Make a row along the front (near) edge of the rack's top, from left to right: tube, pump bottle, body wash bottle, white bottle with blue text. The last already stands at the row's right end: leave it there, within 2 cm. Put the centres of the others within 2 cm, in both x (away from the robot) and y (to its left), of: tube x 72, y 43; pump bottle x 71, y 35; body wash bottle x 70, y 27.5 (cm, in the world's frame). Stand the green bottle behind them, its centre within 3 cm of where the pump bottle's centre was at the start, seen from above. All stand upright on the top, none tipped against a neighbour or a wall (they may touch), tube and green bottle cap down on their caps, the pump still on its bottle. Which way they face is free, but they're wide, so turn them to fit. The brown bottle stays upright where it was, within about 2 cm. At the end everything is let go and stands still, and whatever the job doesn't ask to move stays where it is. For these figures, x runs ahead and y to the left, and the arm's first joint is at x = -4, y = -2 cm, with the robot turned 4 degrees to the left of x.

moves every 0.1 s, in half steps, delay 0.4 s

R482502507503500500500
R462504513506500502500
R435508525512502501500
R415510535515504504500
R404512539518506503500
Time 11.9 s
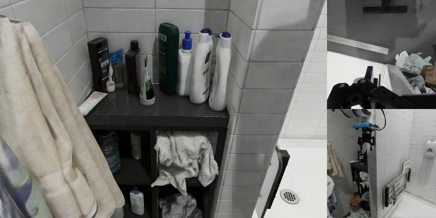C533 R599529340509597478403504477088e624455240

R424508532513504503500
R425506535515506504500
R421506543516506505500
R409506549521506506500
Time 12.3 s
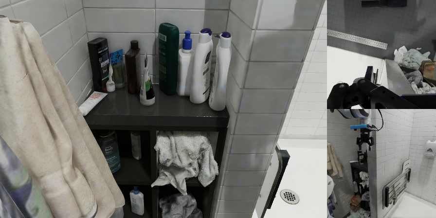C533 R590531343508598484403505477088e623455241

R424504540516506505500
R421506540516506505491
R420506547519506505491
R413508554524506506493
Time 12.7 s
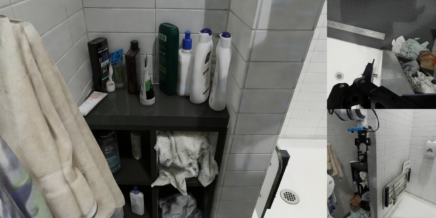C533 R579533348507599492403505478088e621455243

R429506546518506503500
R429508546519506502479
R427506552522506502479
R418508558526506502482
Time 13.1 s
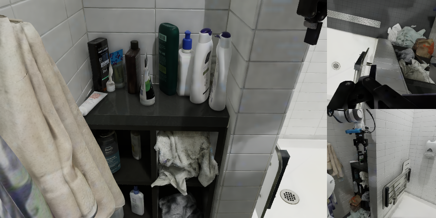C533 R568534353504600501402504480078e619455245

R430506547520504503491
R429508549520504503486
R426508554523506503486
R418508560525506504490
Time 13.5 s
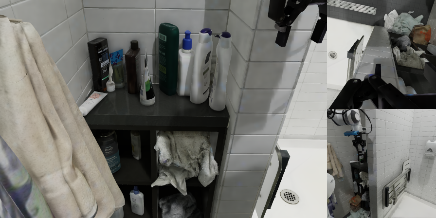C533 R557536359502599511402504482057e617456249

R429508549520506503500
R428510550520506503500
R424510555522506504500
R415510561524506506500
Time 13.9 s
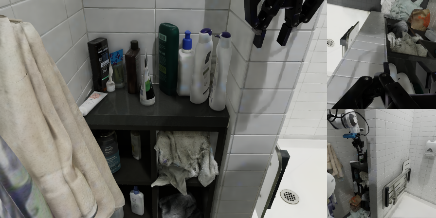C533 R547538365501598522401504484043e615456253

R428508550519504505500
R426510554519504505500
R423508557522504504500
R415510564525506507500
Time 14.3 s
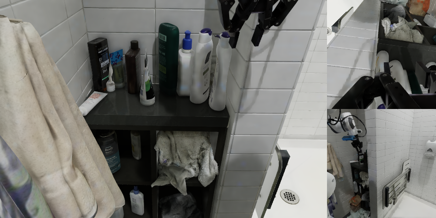C533 R537540372500595532401504486043e612458258

R427508552521504506500
R424512552518504506500
R422510558521504506500
R414510565524504506500
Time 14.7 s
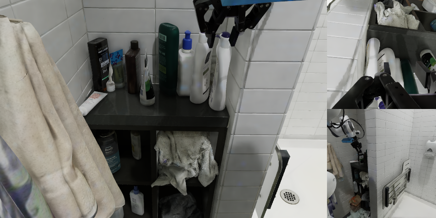C533 R528542378499591542401504488043e608460264

R428508558519504505500
R426512559518504506500
R424510565519504508500
R416510572522504507500
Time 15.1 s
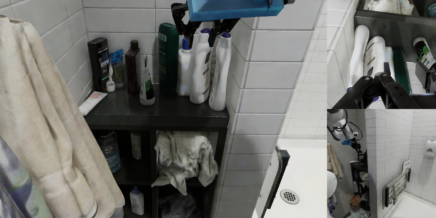C533 R517544384498586551401504489043e603464270

R429510562519504505500
R428510560516504505500
R432508559516504505500
R435504558515504504500
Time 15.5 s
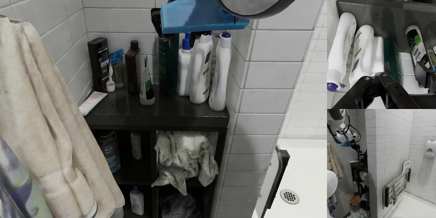C533 R508547391496581558400502491043e598469277

R441504553515504504500
R450504548513504503500
R462500539512504501500
R469498534510502500500
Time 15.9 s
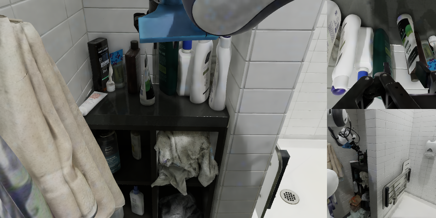C533 R499549397496578563400501492043e592475282

R474496530507502501500
R478494528507504501500
R479496527507504501500
R480496525508504499500
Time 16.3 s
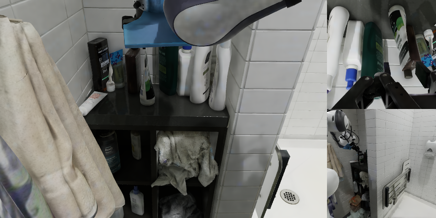C533 R493551401495575566400500492043e587480285

R482498524508504499500
R484496521507504498500
R489496517506504499500
R495492514506504499500
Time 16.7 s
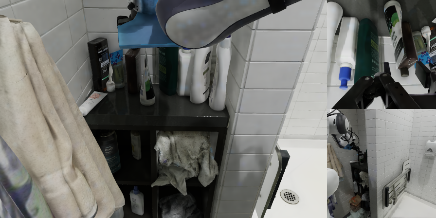C533 R490551404494574567400499492043e585483287

R497492513504504498500
R500492513504504498500
R500492510504504498500
R499494507
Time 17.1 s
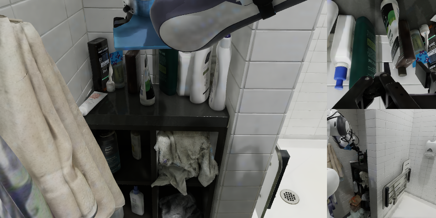C533 R488552405494573568400499492043e584485288

R499498504
hold
hold
hold
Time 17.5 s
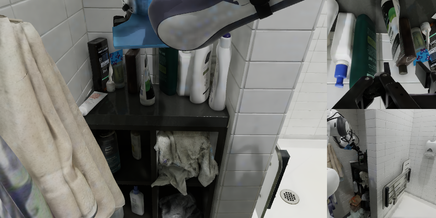C533 R488551406495573569400500493043e583486288

hold
hold
hold
R500514503
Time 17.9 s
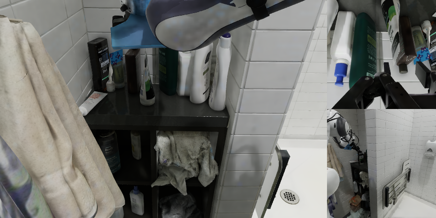C533 R488551406496572569400500494043e582486288

R499528504
R498548519500502500500
R496562532
R492550529
R489546537
R485536539
R485532539
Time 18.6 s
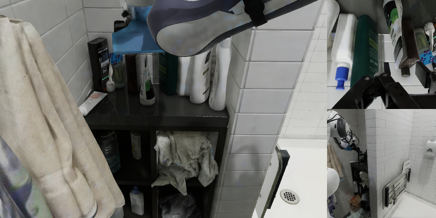C533 R489556408498572569400502495043e581489289

R486524532
R486520527
R488516526
R488510521
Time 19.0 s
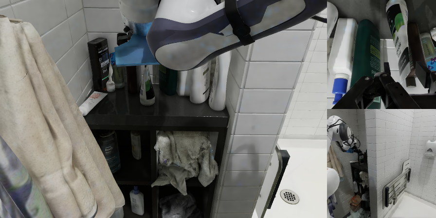C533 R489563412499573569400502497043e579494292

R491506515
R493502512
R493500509
R494498508
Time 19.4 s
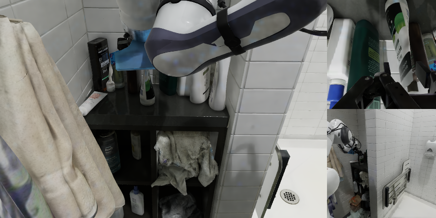C533 R489566415499572569400501497043e578498294

R495500506500494503460
R496502505499496502460
R499504504500498500460
R500502503499498502468
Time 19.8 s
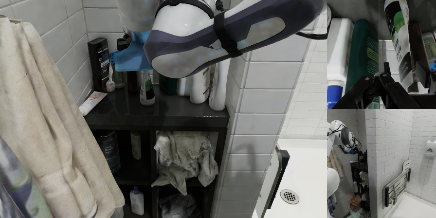C533 R488566416499572570400501497043e578499295

R500496500499498502478
R500488497499500502487
R499480494497500500492
R498472493497500500492
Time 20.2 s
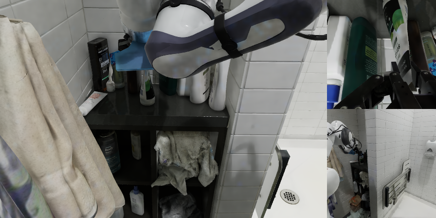C533 R487567417497571570400500496012e578500295

R499474492497500500493
R500478490
R501484488
R501488488
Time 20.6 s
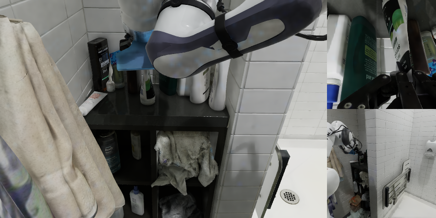C533 R487566417496571570400500495007e578500295

R503488487
R504488488
R507490491
R508492493
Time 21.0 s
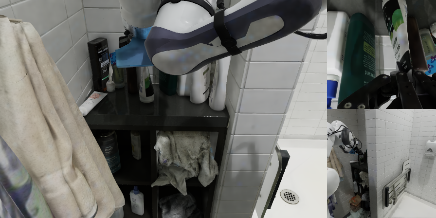C533 R487565418496571570400500494007e578500295

R506498495
R505502496
R505506496
R504506495
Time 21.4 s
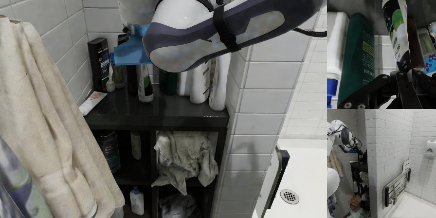C533 R487563417496572569400500495006e578499295

R502504497
hold
hold
hold
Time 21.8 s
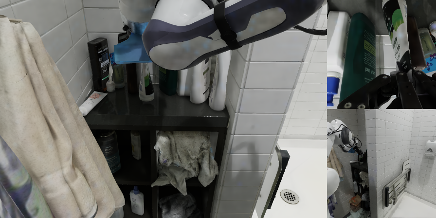C533 R487563416497572569400500495006e578499295

hold
hold
hold
hold
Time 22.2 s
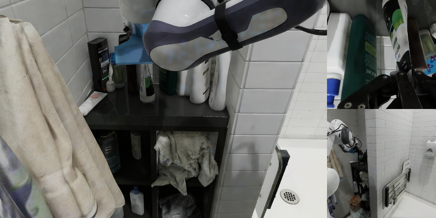C533 R487563416497572569400501495006e578498295

R494500495502496501493
R489500489502492501493
R485502481502486501493
R483504477503482500493
R486504476501482498493
R489502481502484497493
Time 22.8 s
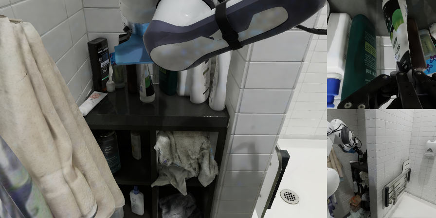C533 R487563415496572569400500494006e578497294

R493504487502488497493
R495508491504490498493
R496508495504492498493
R498510499504494498493
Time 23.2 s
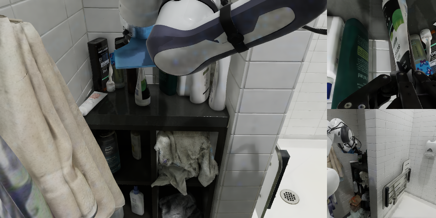C533 R484564412490573568401499487006e579496294

R499510502
R500504503
R499502504
R501502506
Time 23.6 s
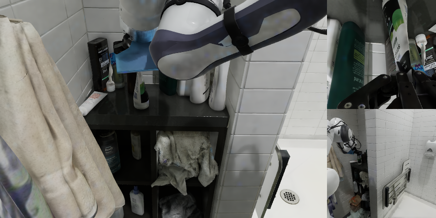C533 R483566410488573567401500483006e580495293

R501502506
R501502506
R501502506
R501502506
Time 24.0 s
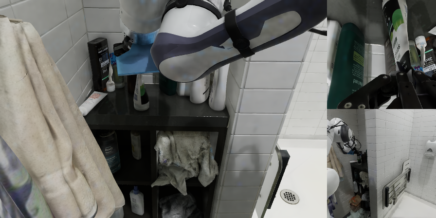C533 R483567410488573567402500482006e580495293

R502502504
hold
hold
hold
hold
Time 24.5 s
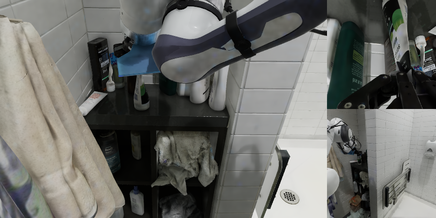C533 R483567410487572568402501481006e580495293

R499500502500500500533
R499500502500500500533
R500486500500500500532
R500472497499500502523
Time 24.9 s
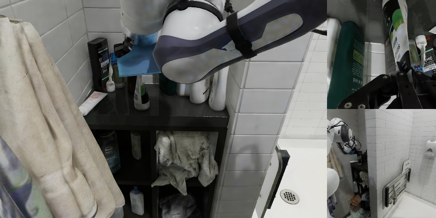C533 R483567410488572568402500482006e580495293

R504450498497498500514
R510432497496496499505
R518426496491494498500
R526426495488492496500
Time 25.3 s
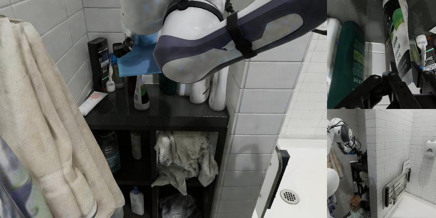C533 R483566411488572569402500482034e580494293

R540432498486490495511
R548438500485490493511
R562448508483488492522
R566458513482486491514
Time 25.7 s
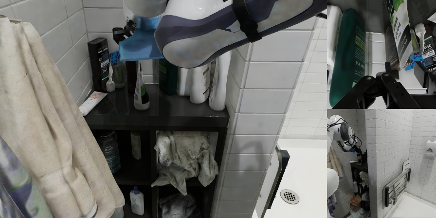C533 R485555412485571569402499481040e583491293

R551474506485488493513
R545486507486490495500
R538494504486490495500
R533498503486490495500
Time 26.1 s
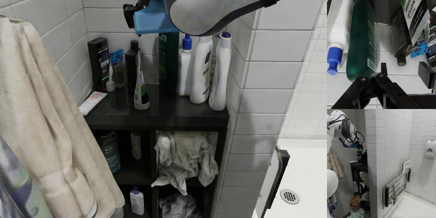C533 R493545416484574565403499477060e588487293

R530498503488492496500
R524496501490492497500
R515496497491494495500
R511498496491494495500
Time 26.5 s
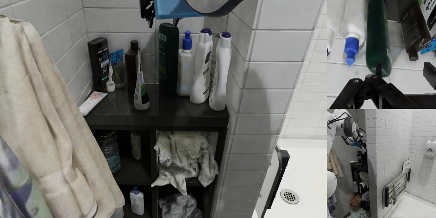C533 R500543420483577562403500474064e593485294

R509498495491494498500
R510498497491494498500
R512498501491494498500
R512498501491494498500
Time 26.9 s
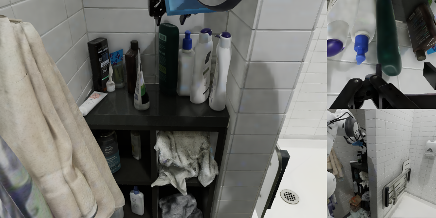C533 R504543422483578561404500473064e595485295

R506498499491494498500
R501498496494494498500
R495498494494496498500
R493498492493496499500
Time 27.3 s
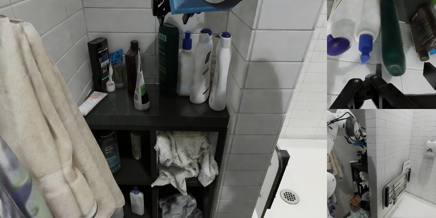C533 R507543424483578560404500472064e596485296

R493498492493496499500
R493498492494496498500
R496496495496496499500
R497496498
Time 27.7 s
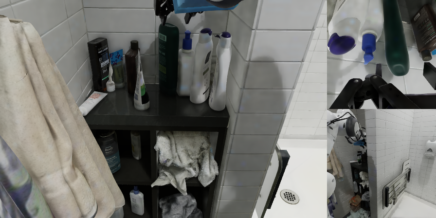C533 R507542424483578560404500472064e596485296

hold
hold
hold
hold
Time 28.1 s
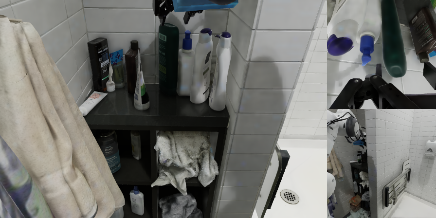C533 R506542423482580558404500470064e596485296

hold
hold
hold
hold
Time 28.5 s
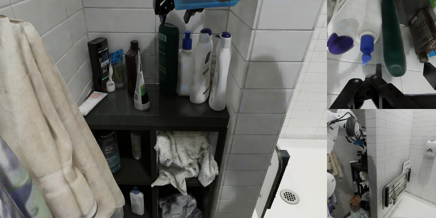C533 R507542423482580557405500470064e596486297

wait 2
R496514512
R490524523
R486540537
R482548549
R481540544
R480534542
R481526538
R481516531
R484514528
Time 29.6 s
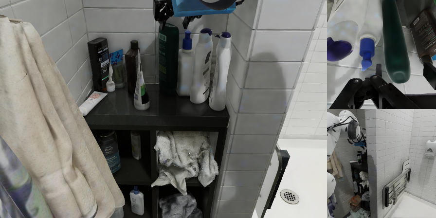C533 R506549427482581556405499470064e595490300

R486512525
R490508520
R491504515
R493500512
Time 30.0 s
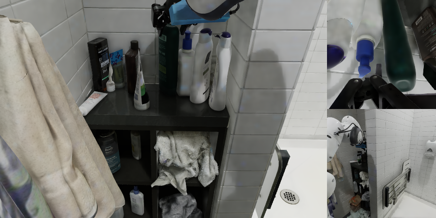C533 R505553431481581556405498470064e593496303

R494498508
R495498506
R495498506
R496498505
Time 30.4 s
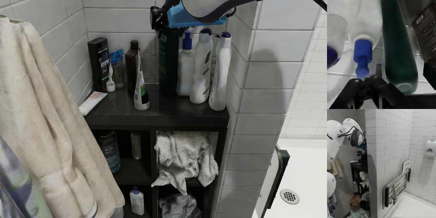C533 R504554432481581556405498470064e592499304

R499500504502502497460
R500500503501502498460
R502500504500502500460
R502500501500502500460
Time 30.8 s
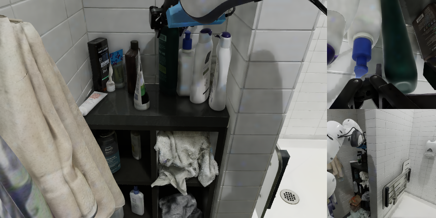C533 R503554433481580557405499470064e591500304

R502502501500502500460
R503502500500500500460
R503502500500500500460
hold
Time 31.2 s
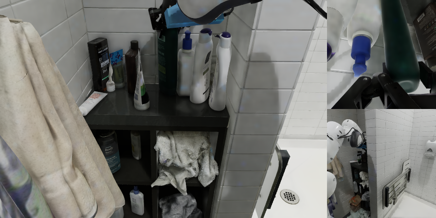C533 R503554433482580557405500470047e590500304

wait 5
R501494498
R501488498
R500480497
R497472498
R497472498
R495474496
R494474495
R494474495
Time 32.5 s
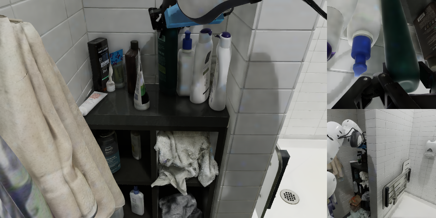C533 R503554433483580557404500470047e590501304

R494474495
R494474495
R494478495
R495484494
R496490495
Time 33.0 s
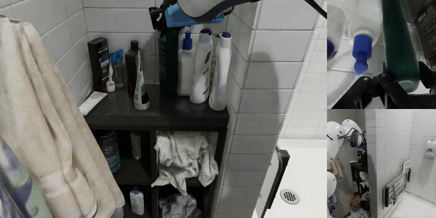C533 R503553434483580557404501471047e590500304

R498496496
hold
hold
hold
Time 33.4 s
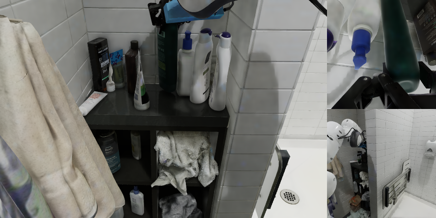C533 R503550433483580558404501471046e589500304

hold
hold
R495502496
R489502494
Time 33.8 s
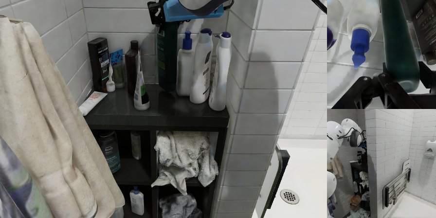C533 R502550433483580557404500470046e589500303

R471502488500494500490
R459502484500488500490
R460502487500488500490
R461508495500486500490
R465512503502484501490
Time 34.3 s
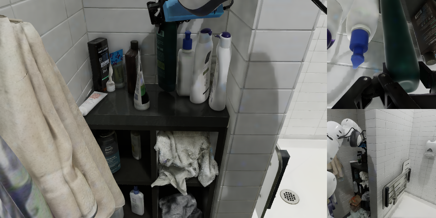C533 R501550432482580557405500470046e589500303

R467514510502484501490
R470516512500484503490
R476518514502488504490
R481520515502492504490
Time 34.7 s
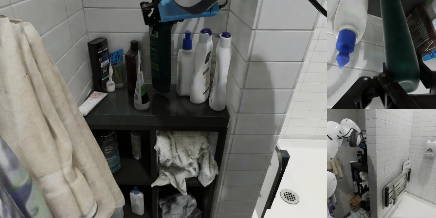C533 R496550429479581555407501462046e588501303

R485520516502494504490
R488518516502496504490
R491518515
R492512517
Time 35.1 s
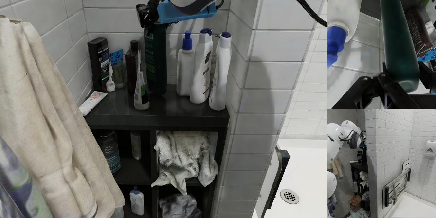C533 R493551429475581553410501456046e587503304

R492508517504500505490
R492506514504500505490
R492506514504500505490
R492506514504500505490
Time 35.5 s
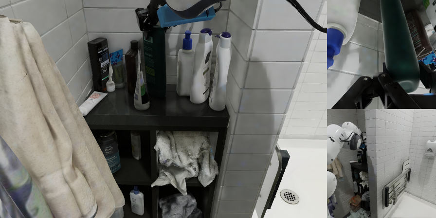C533 R493553429475581552411502455046e587504304

R492506514504500505490
R493506512
R494506511
R498504506
R499504502
R500504500
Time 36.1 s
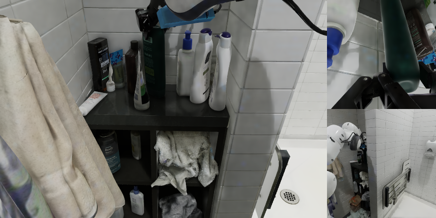C533 R492554430474581553411501455046e587505305

R500504497
R501504498
R501504498
R500504497
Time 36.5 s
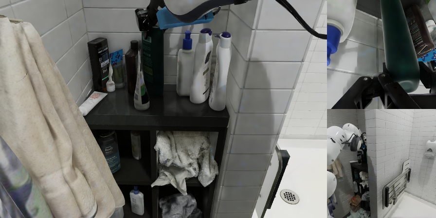C533 R492554431473580554411500455046e587507305

R501504498
R501504498
R501504498
R501504498
R501504498498500499530
R501504498498500499530
R510502480501502498530
R520498465503506500523
R538492441508514499514
R560484420510524497505
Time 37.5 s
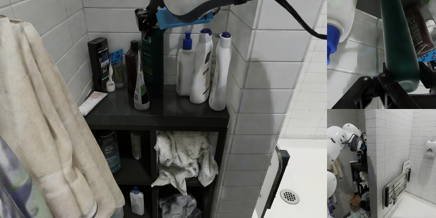C533 R492554431473580554411500455053e587506305

R577480410511528496500
R595478404514538495500
R607478404518546496500
R609480412521552499490
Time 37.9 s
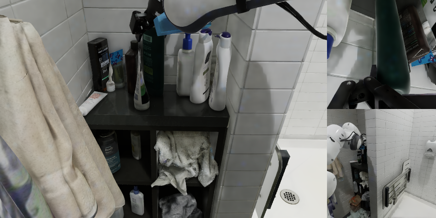C533 R490556427473577558410500457076e588501302

R604480421524554501491
R597480436526554502478
R594480451526556502485
R588480465528558504486
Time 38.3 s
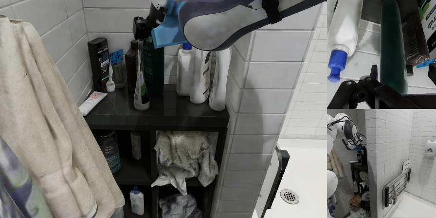C533 R497555417486571568404507473073e589487293

R580478476528558504500
R572478485529556505500
R567478491530554503500
R552480498525540504500
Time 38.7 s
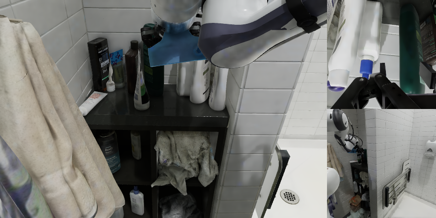C533 R506555410504562579400509498051e586480283

R544484506523536503500
R539486512523534503500
R538484517523536503500
R525482517519526502500
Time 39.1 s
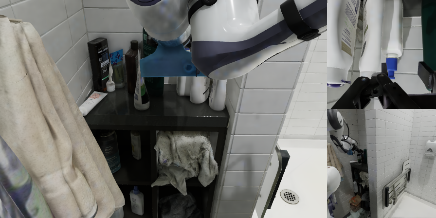C533 R514555407524552582403508523050e582480280

R521482516519524502500
R522482517520526503500
R525482517522530502500
R519482515519524502500
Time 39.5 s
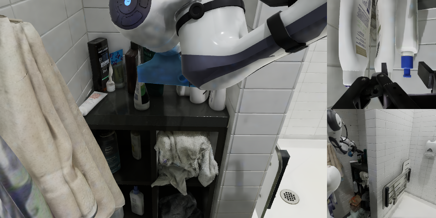C533 R518556407535545582407506537050e578482279

R513484513513516503500
R510482510510510503500
R511478509508508503500
R512476507508508503500
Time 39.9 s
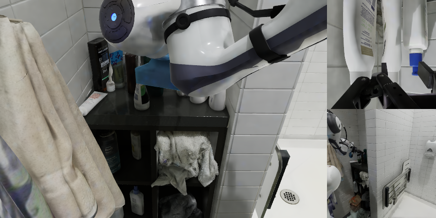C533 R520556408543540581411504546050e575486280

R512478504508508503500
R509484502505506504500
R506492499
R504498498
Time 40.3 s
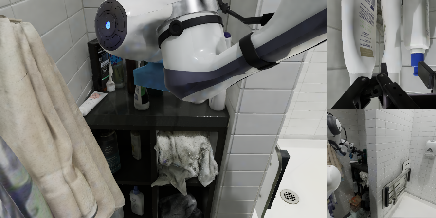C533 R520556409545538581412502548050e574488280

R504502498
R502502497
hold
hold
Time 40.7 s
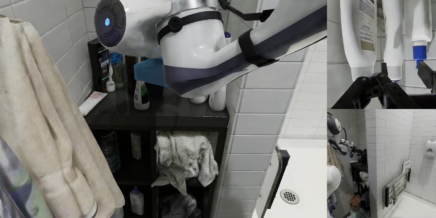C533 R521553410546537581413500550050e574487280

hold
R509504512
R517506523
R528514542
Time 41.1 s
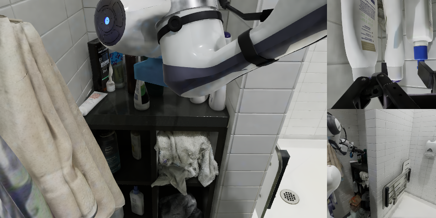C533 R522553410546537580413500550050e574488280

R531522554
R522524550
R516524551
R510520549
R502514540
R502512537
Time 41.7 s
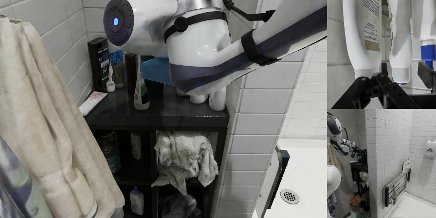C533 R527555414548536580414500552050e574488281

R499512534
R498510529
R496508525
R494506521498494499500
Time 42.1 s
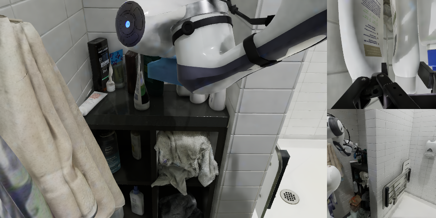C533 R529557418548537579415500552050e574490284

R494504518498494499500
R492504517497494498500
R495504516497494498500
R496504515497496498460
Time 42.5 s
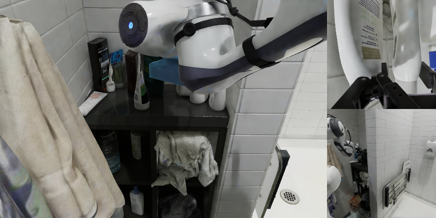C533 R530558420548537579415499552050e574491285

R497504510498496499460
R496502505498498499460
R496500502500498500462
R495496496500500500467
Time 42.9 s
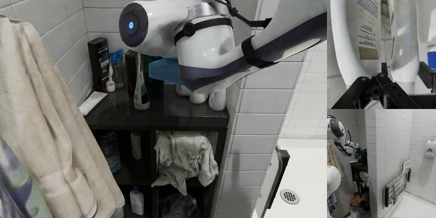C533 R530558421548537580414500551047e574492285

R496488495500500500468
R498480493500500500468
R499472492
R501474493
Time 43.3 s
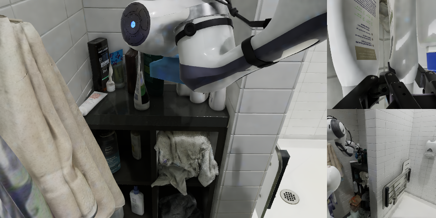C533 R529558422547537580414501550032e574493286

R501474493
R503474492
R503474492
R503474492
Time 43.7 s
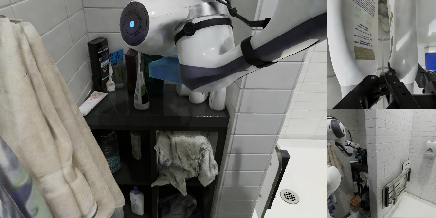C533 R529558422547537580413501550032e574493286

R503474492
R505474494
R505476494
R506482495
R505492494
R505502494
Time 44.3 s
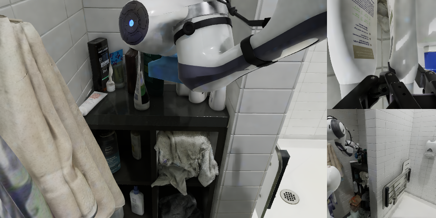C533 R528557422546537580413501550032e574492286

R505508494
R505508496
R505506496
R504504498
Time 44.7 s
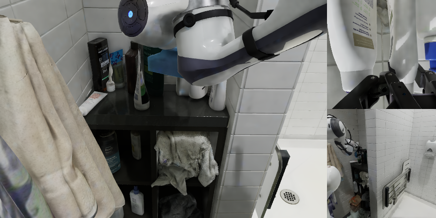C533 R528554422547537580413500550032e575491285

hold
hold
hold
hold
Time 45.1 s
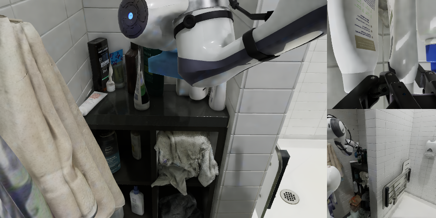C533 R529555421547537580414501550032e575491285

R498498493
R495498486
R491498475
R487498467
R484498462502494501490
R483498459502490501490
R485500458502480501490
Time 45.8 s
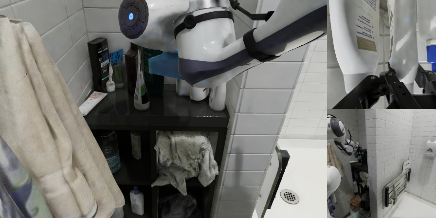C533 R529555421547537580414501550031e575490285

R486500459503472502490
R491502465502470504490
R494504468502466504490
R495504474500462503490
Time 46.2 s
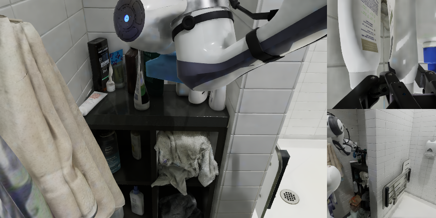C533 R526555415545537581412502547031e576487282

R498504480499470504490
R502508484499474504490
R500510490501476506490
R499512494502482504490
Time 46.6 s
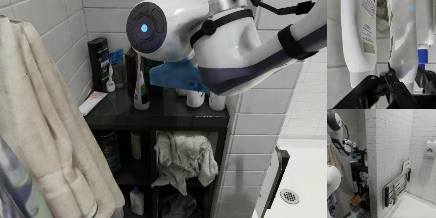C533 R524555411531537588405502532031e580481278

R500514500502488504490
R499508502500494503490
R496502505501496506490
R495500506501496506490
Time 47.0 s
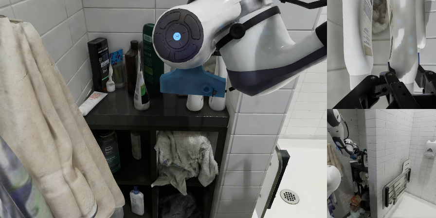C533 R524557409520537591402502521031e583477276

R495500506501496506490
R495500506
R497500508
R498500506
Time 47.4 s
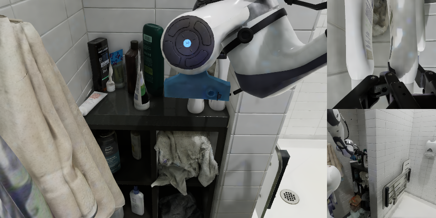C533 R524558408519537591402502520031e584476276

R499500504
hold
hold
hold
hold
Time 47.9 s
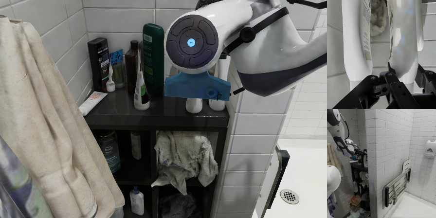C533 R524558409517537591402500518031e584476276

R499500502500500500535
R499500502500500500535
R499484502500500500535
R499470502498500499527
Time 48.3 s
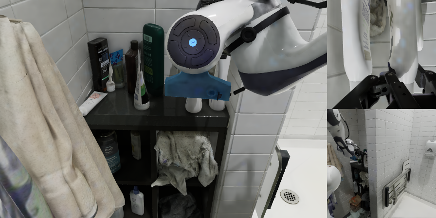C533 R524558409517537591402500518031e584476276

R498444503496500499518
R499422504491500498509
R498418509484500498500
R495420514477498497500
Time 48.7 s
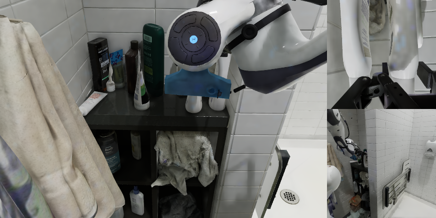C533 R524555409516536592402499518057e585475275

R490440520470496500500
R485460526467496500500
R480484535462494501492
R475504542458494503492
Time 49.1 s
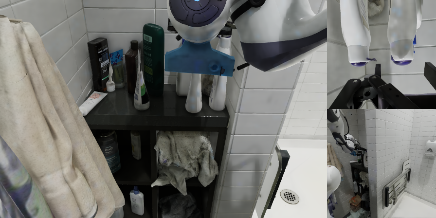C533 R524541410516540590402498518066e589472274

R468530551454492504484
R462550562451492505490
R460572565455492503493
R462582562459494501500
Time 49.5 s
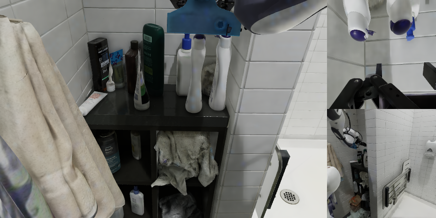C533 R525531413514554583402499518058e593471276

R462584552466494501500
R464576543472496501500
R470566532474496500500
R473558525479496501500
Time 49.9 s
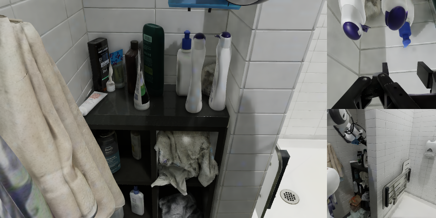C533 R523534420510570571401499515048e592475283

R475552519482496501500
R478552516482498501500
R479554514482498501500
R480554512482498501500
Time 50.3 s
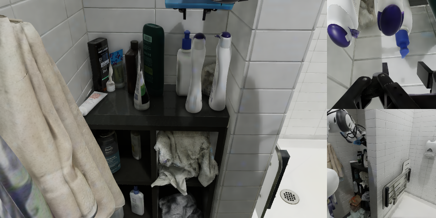C533 R521539425509576564401500514048e590482290

R481552511484496501500
R484548508486496502500
R485544503487496500500
R484540501487498500500
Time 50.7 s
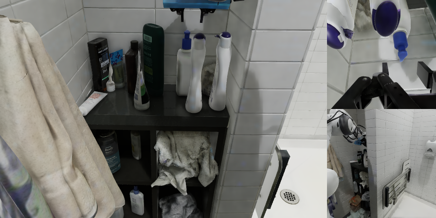C533 R520541427508578561401500514048e588486293

R486538499487498500500
R487540497487498500500
R487532500492498501500
R492522504
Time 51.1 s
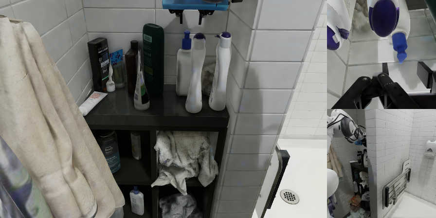C533 R519543428508579561401500513048e588489294

R496508502
hold
R501494498
R501494496
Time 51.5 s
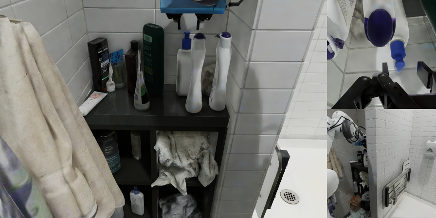C533 R518548428508582557401501512048e587491296

R502498497
R502500497
R504500495
R504500495
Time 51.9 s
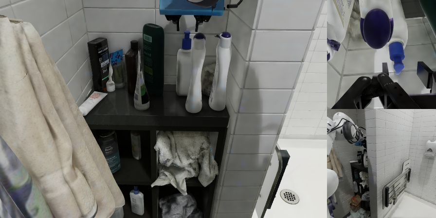C533 R517547429507582557401500512048e586492297

R504500495
R504500495
R504500495
R504516505
R503534515
R505550526
R503558535
R499556540
R492540539503496502500
R489528540505496504500
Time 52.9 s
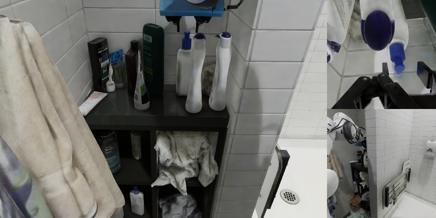C533 R518550429508583556401501513048e586493297

R486520537505496504500
R487514533505498504500
R486508527506498502500
R486504525506498502500
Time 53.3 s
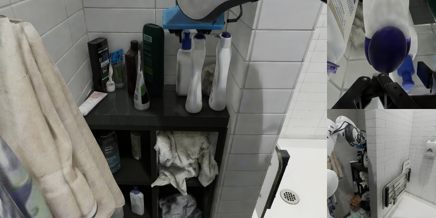C533 R520558431509583554401502513048e586497299

R487502520506498502500
R487500520506498502500
R488500519506498502500
R489502517
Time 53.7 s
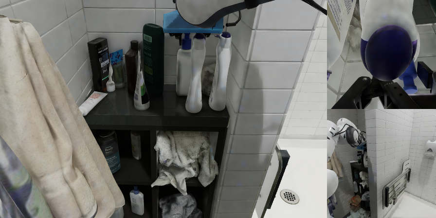C533 R520560433508583554401502513048e586499301

R495502514504498501460
R497502510503498500460
R499498504501500498460
R500498500500500500464
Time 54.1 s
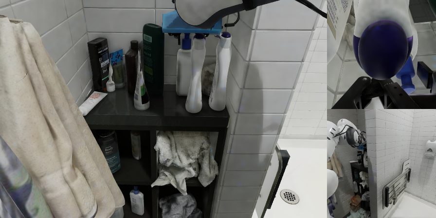C533 R518560434507583556401501512048e585501301

R500490497500500500470
R499484494500500500470
R498476493500500500470
R496468492
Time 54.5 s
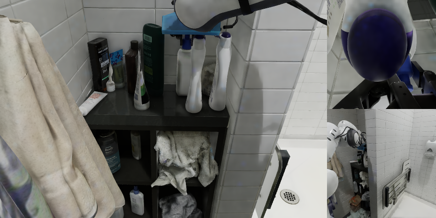C533 R518560436507582557401500511029e585502302

R498468493
R501470493
R505474494
R506478492
R506478492
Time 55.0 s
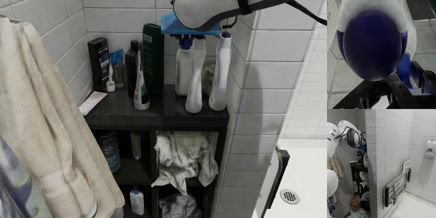C533 R517560436506582557401500511029e585502302

R506478492
R506478492
R506482492
R505488494
R504494495
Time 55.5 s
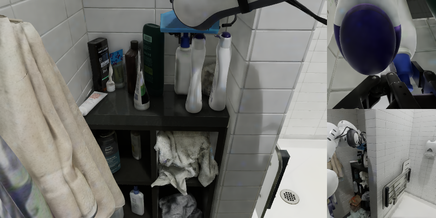C533 R517559436506582557401500511029e585502302

R504500495
R502504497
R502506497
R502506497
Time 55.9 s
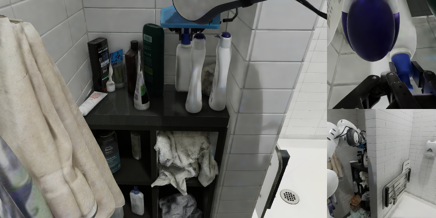C533 R517556435506582557401500511029e585501301

R501504498
hold
hold
hold
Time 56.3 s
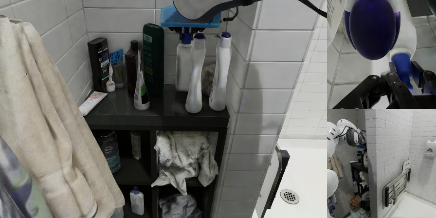C533 R518556435507582557401500511029e585501301

hold
hold
hold
hold
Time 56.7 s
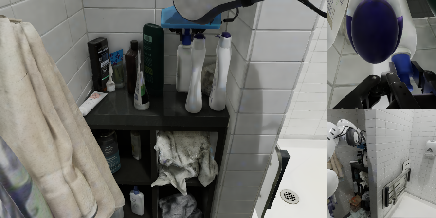C533 R518556435507582557401501511029e585501301

hold
R492500494500496500490
R486500489500492500490
R477500477500486500490
R470500467500482500490
R469498461500488500490
R472498461497492500490
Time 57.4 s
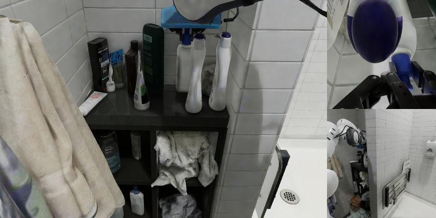C533 R517556434506582557401501510029e585500301

R477498462498502499490
R479498466500508500490
R483500469500518500490
R490500470500526500490
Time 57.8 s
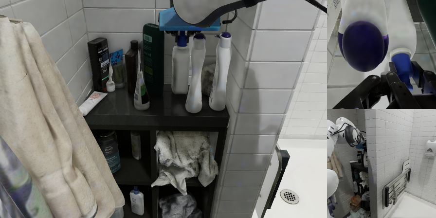C533 R513557431503582557400501504029e585497299

R496498472501532498490
R497494475502536497490
R497492475502534497490
R495490474505532496490
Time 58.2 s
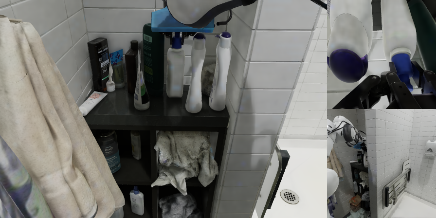C533 R509557425504583556400499508029e583495297

R490490470505522496490
R489492466505512496490
R494492475504508498490
R496496472504500498490
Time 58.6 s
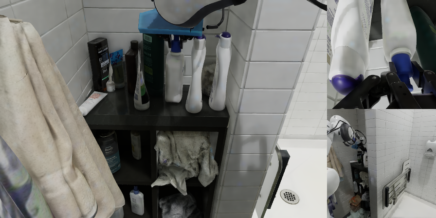C533 R509557419512584553403500523029e580495294

R498498473504496498490
R496500472504492498490
R494500475504492498490
R493504477504492498490
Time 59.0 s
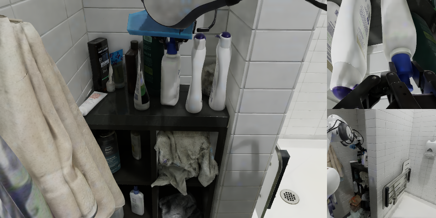C533 R506557415514583554403500525029e579494292

R492508481504492498490
R491510483504492498490
R491512488504494498490
R493512492
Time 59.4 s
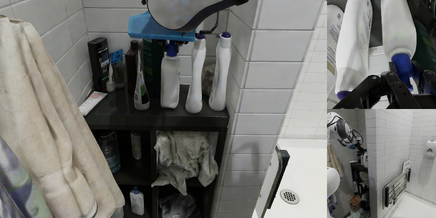C533 R506558412512583554402500521029e580490290

R492506497
R493500499
R493498499
R493498499
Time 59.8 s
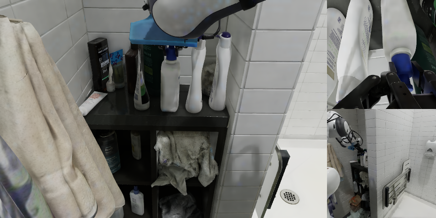C533 R506560410511583555402501518029e581488289

R493498499
R491498498
R491498498
R494498498
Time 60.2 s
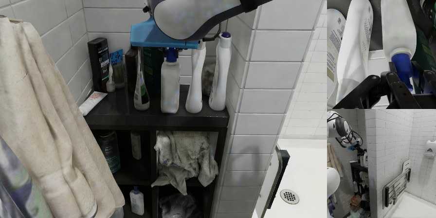C533 R506560410511583555402501518029e581488289

R497500500
hold
R502500504
R502500504
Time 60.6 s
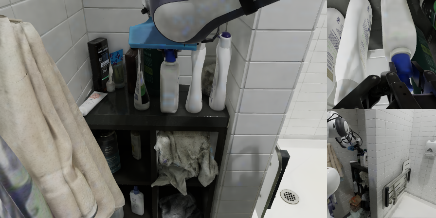C533 R505560410511582556402501518029e581488288

hold
hold
hold
hold
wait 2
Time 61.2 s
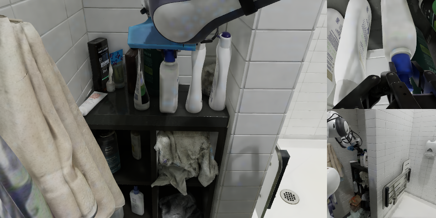C533 R505560410511582556402501518029e581488288

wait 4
R499498502500500500525
R499498502500500500525
R497482500500498500525
R498470499500494500518
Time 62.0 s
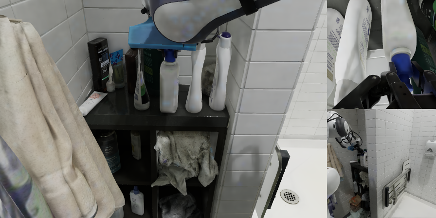C533 R505560410511582556402501518029e581488289

R498458496498486499510
R499450494497480498500
R496446499497472498500
R492448501497466498500
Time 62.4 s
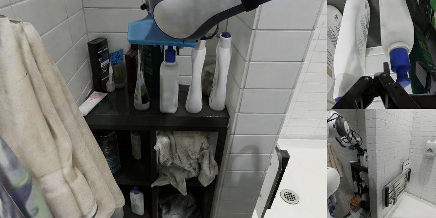C533 R504556411510581558402499518053e582487288

R485460509496458499500
R482472514496454499500
R481488521496450499512
R478498526496448499512
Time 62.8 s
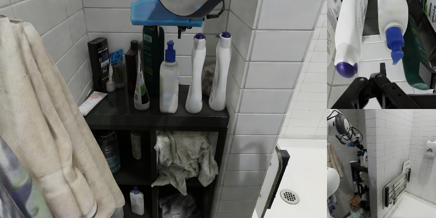C533 R503544412504580560400500506054e585484288

R476508532496448499510
R471514538497448500500
R469524544497452500500
R467534546497458500500
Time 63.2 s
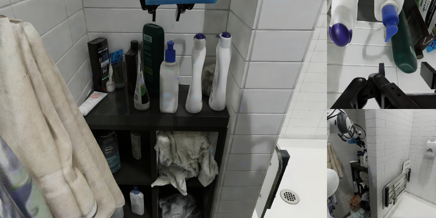C533 R501537416489579560402500482065e589483289

R468540541499464502500
R470540535498472503500
R472538529498478503500
R475536526496482502500
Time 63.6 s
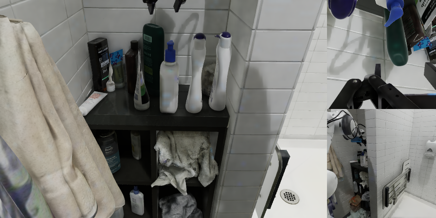C533 R499534420477579556408502460066e592485294

R476536524496484502500
R480538522496484502500
R483540522496486502500
R485538516493490502500
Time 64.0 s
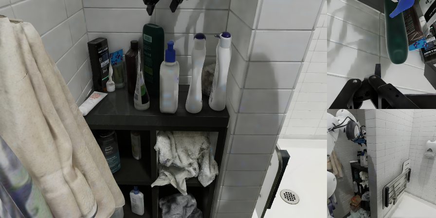C533 R497536425470579554414502450066e592489298

R487536510493492502500
R486534505493494502500
R488534499493496499500
R490534497493496499500
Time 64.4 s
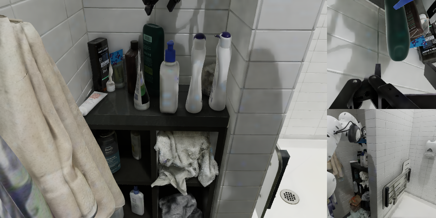C533 R496536428467578553417502445066e592493300

R490534497493496499500
R491530498494496501500
R493520499
R494510501
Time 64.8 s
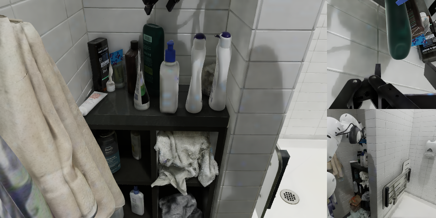C533 R495537428466578552417501444066e592495302

hold
R498496499
R500496497
hold
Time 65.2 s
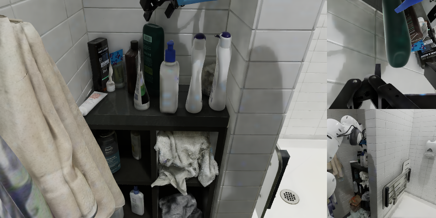C533 R495541428464579550418499442066e591497302

hold
hold
hold
hold
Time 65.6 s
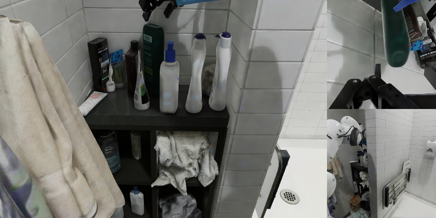C533 R494541428464579550418499442066e591497303

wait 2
R502512501
R499524504
R497546510501502498500
R493562515
R491554515
R488550519
R487540520506502502500
R488530521508502503500
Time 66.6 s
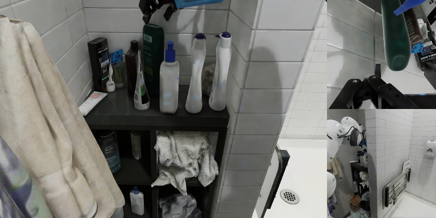C533 R494545428465580549418499442066e590499303

R488522521508502503500
R488518521508502503500
R491510518506502502500
R491504518506502502500
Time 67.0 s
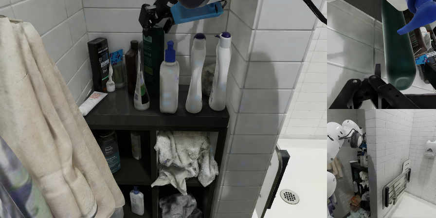C533 R493553429466581548418499442066e589502304

R492498517506502502500
R493496515506502502500
R493498515506502502500
R495500514507502501500
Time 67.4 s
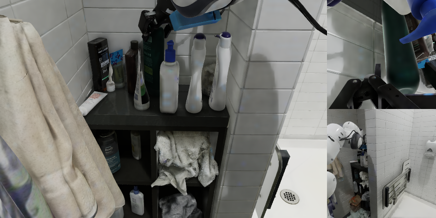C533 R493555430465581548418499442066e589503305

R495500514506502502460
R495502509504502501460
R498500506502502501460
R499498504502502501460
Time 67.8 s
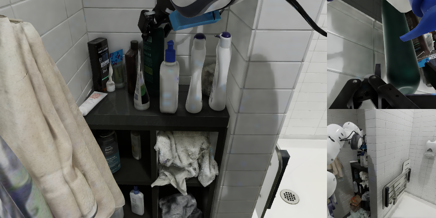C533 R493555430465580549418499442066e588504305

R502498501500502500460
R502498501500502500460
R500498500500502500460
R501498498500500500460
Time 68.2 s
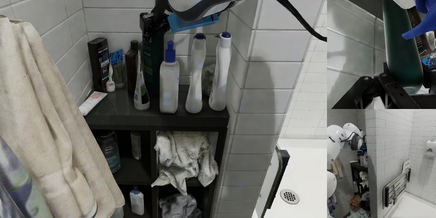C533 R492555432465579550418500442043e588506306

hold
hold
hold
hold
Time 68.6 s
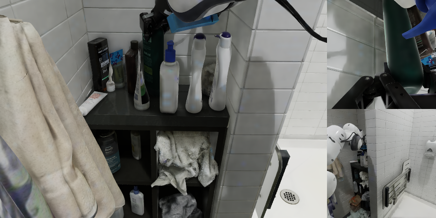C533 R492555432465579551418500443043e588506306

hold
R501498498
R503492500
R503484500
R506478499
R508470499
R508472499
R508476496
R508482496
R508486493
R508488493
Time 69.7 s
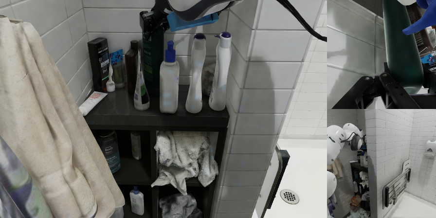C533 R492554432465578551418500443043e588506306

R508488493
R508490493
R506494495
R505498494
R499502494
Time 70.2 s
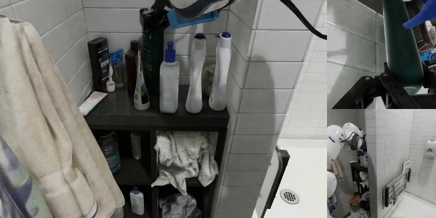C533 R492552432465578552418500443043e588505305

R498504493
R496504495
R496504495
R498502496
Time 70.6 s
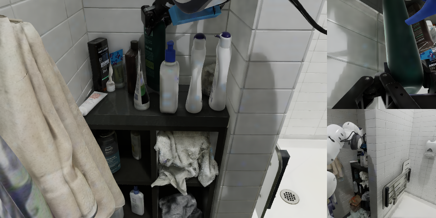C533 R493551432466579551418501443043e588504305

hold
hold
hold
hold
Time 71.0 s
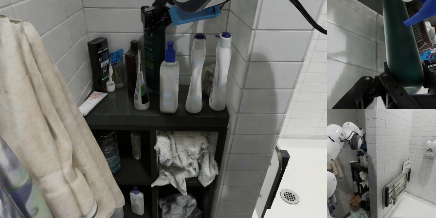C533 R493552432465579550418500443043e588504305

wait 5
R506500502500510500490
R512500504500520500490
R522500507500534500490
R533500510501548498490
R541498509502554497490
R545496507504558495490
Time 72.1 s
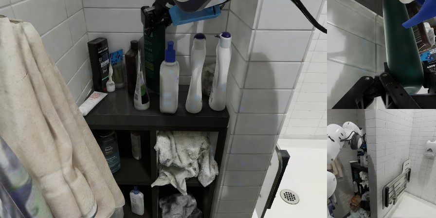C533 R493552431465579550417499444043e588504305

R554494506504558495490
R559494505504560495490
R568492504504560495490
R567492501504556495490
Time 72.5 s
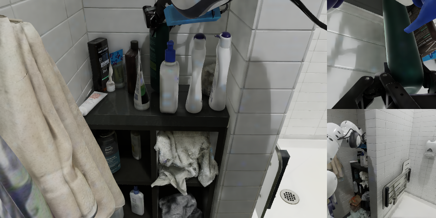C533 R498552433477580556407498464043e587502303

R548490500506542495490
R541492499506534495490
R536496500506530495490
R533496500505526496490
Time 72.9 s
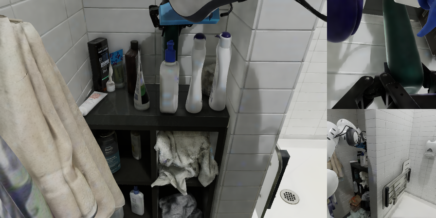C533 R508553434493581559400498491043e585500301

R527496501506522495490
R518498499506518495490
R512500497506514495490
R508504496505512494490
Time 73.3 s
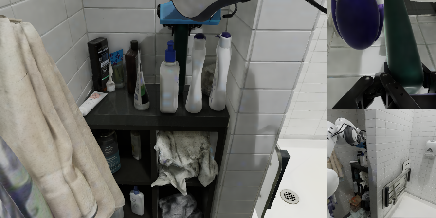C533 R514553435502580559400498505043e584499300

R504500495505510494490
R498502496506508495490
R495502496506506495490
R492502497506506495490
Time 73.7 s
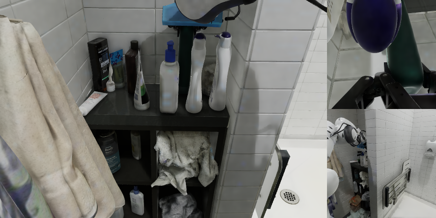C533 R518555436505581559401498511043e584499300

R492500497506504495490
R492500497506504495490
R492500497506504495490
R492500497506504495490
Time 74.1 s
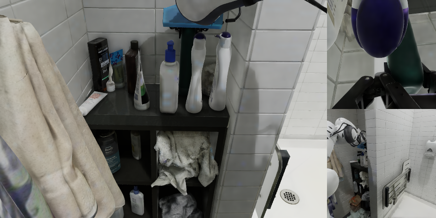C533 R519555436506581559401499513043e584499299

R492500497506504495490
R491500495505504496490
R494500498
hold
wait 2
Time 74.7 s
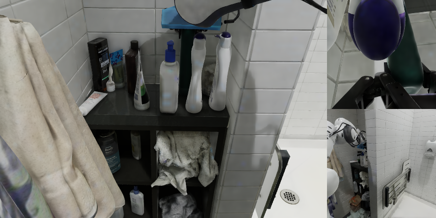C533 R518555435508579560401500514043e584499299

hold
hold
hold
hold
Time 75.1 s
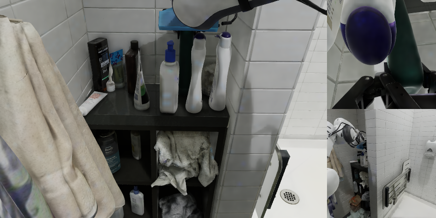C533 R518555435509579561401500515043e583499298

R499500502500500500530
R499500502500500500530
R496486492500500500530
R495474481500500500523
R493442454498500499514
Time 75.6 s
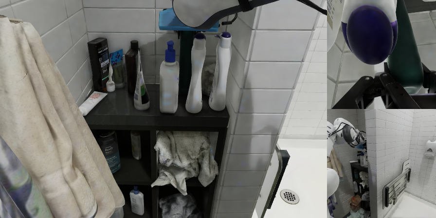C533 R518555435509579561401500515043e583499298

R491418427498500499506
R489404406
R494402394
R502432406494500498514
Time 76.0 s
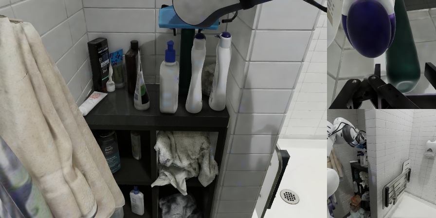C533 R517552435509578562401500514073e583496297

R509462423494500498514
R512496449494500498511
R512514469
R508522481
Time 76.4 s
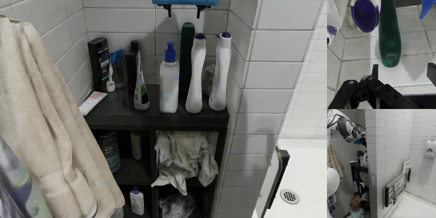C533 R514535424509577563401500514076e584488291

R504518485
R503514487
R501510488
R501508488
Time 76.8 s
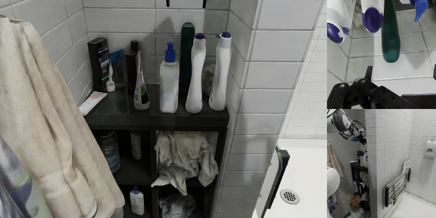C533 R515532419509578562401501515087e586482286

R499504492
R498500493
R497498498
hold
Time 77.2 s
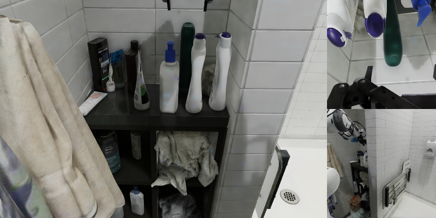C533 R516534419510579561401501515087e586482286

R496500502
R498502503
hold
hold
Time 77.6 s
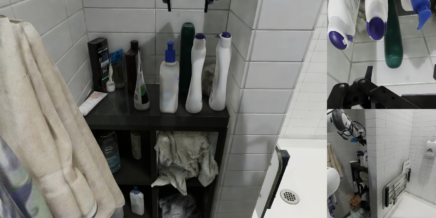C533 R516534417510579561401501515087e586481285

hold
hold
hold
hold
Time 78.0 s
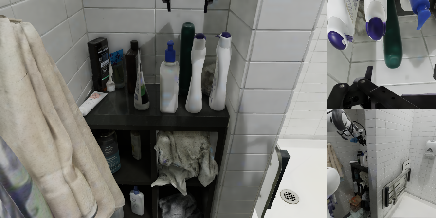C533 R515534417510579561401501514087e586481285

hold
hold
hold
hold
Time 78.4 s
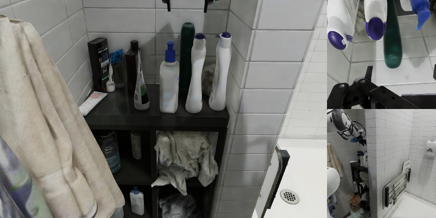C533 R515534417510579561401501514087e586481285

hold
hold
hold
hold
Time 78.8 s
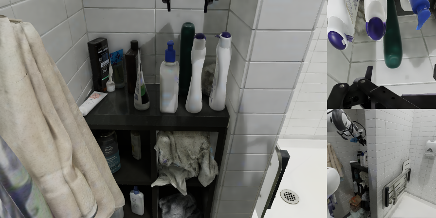C533 R515534417510579561401501514087e586481285

hold
hold
hold
hold
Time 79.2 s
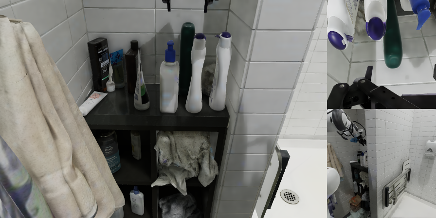C533 R515534417510579561401501514087e586481285

done
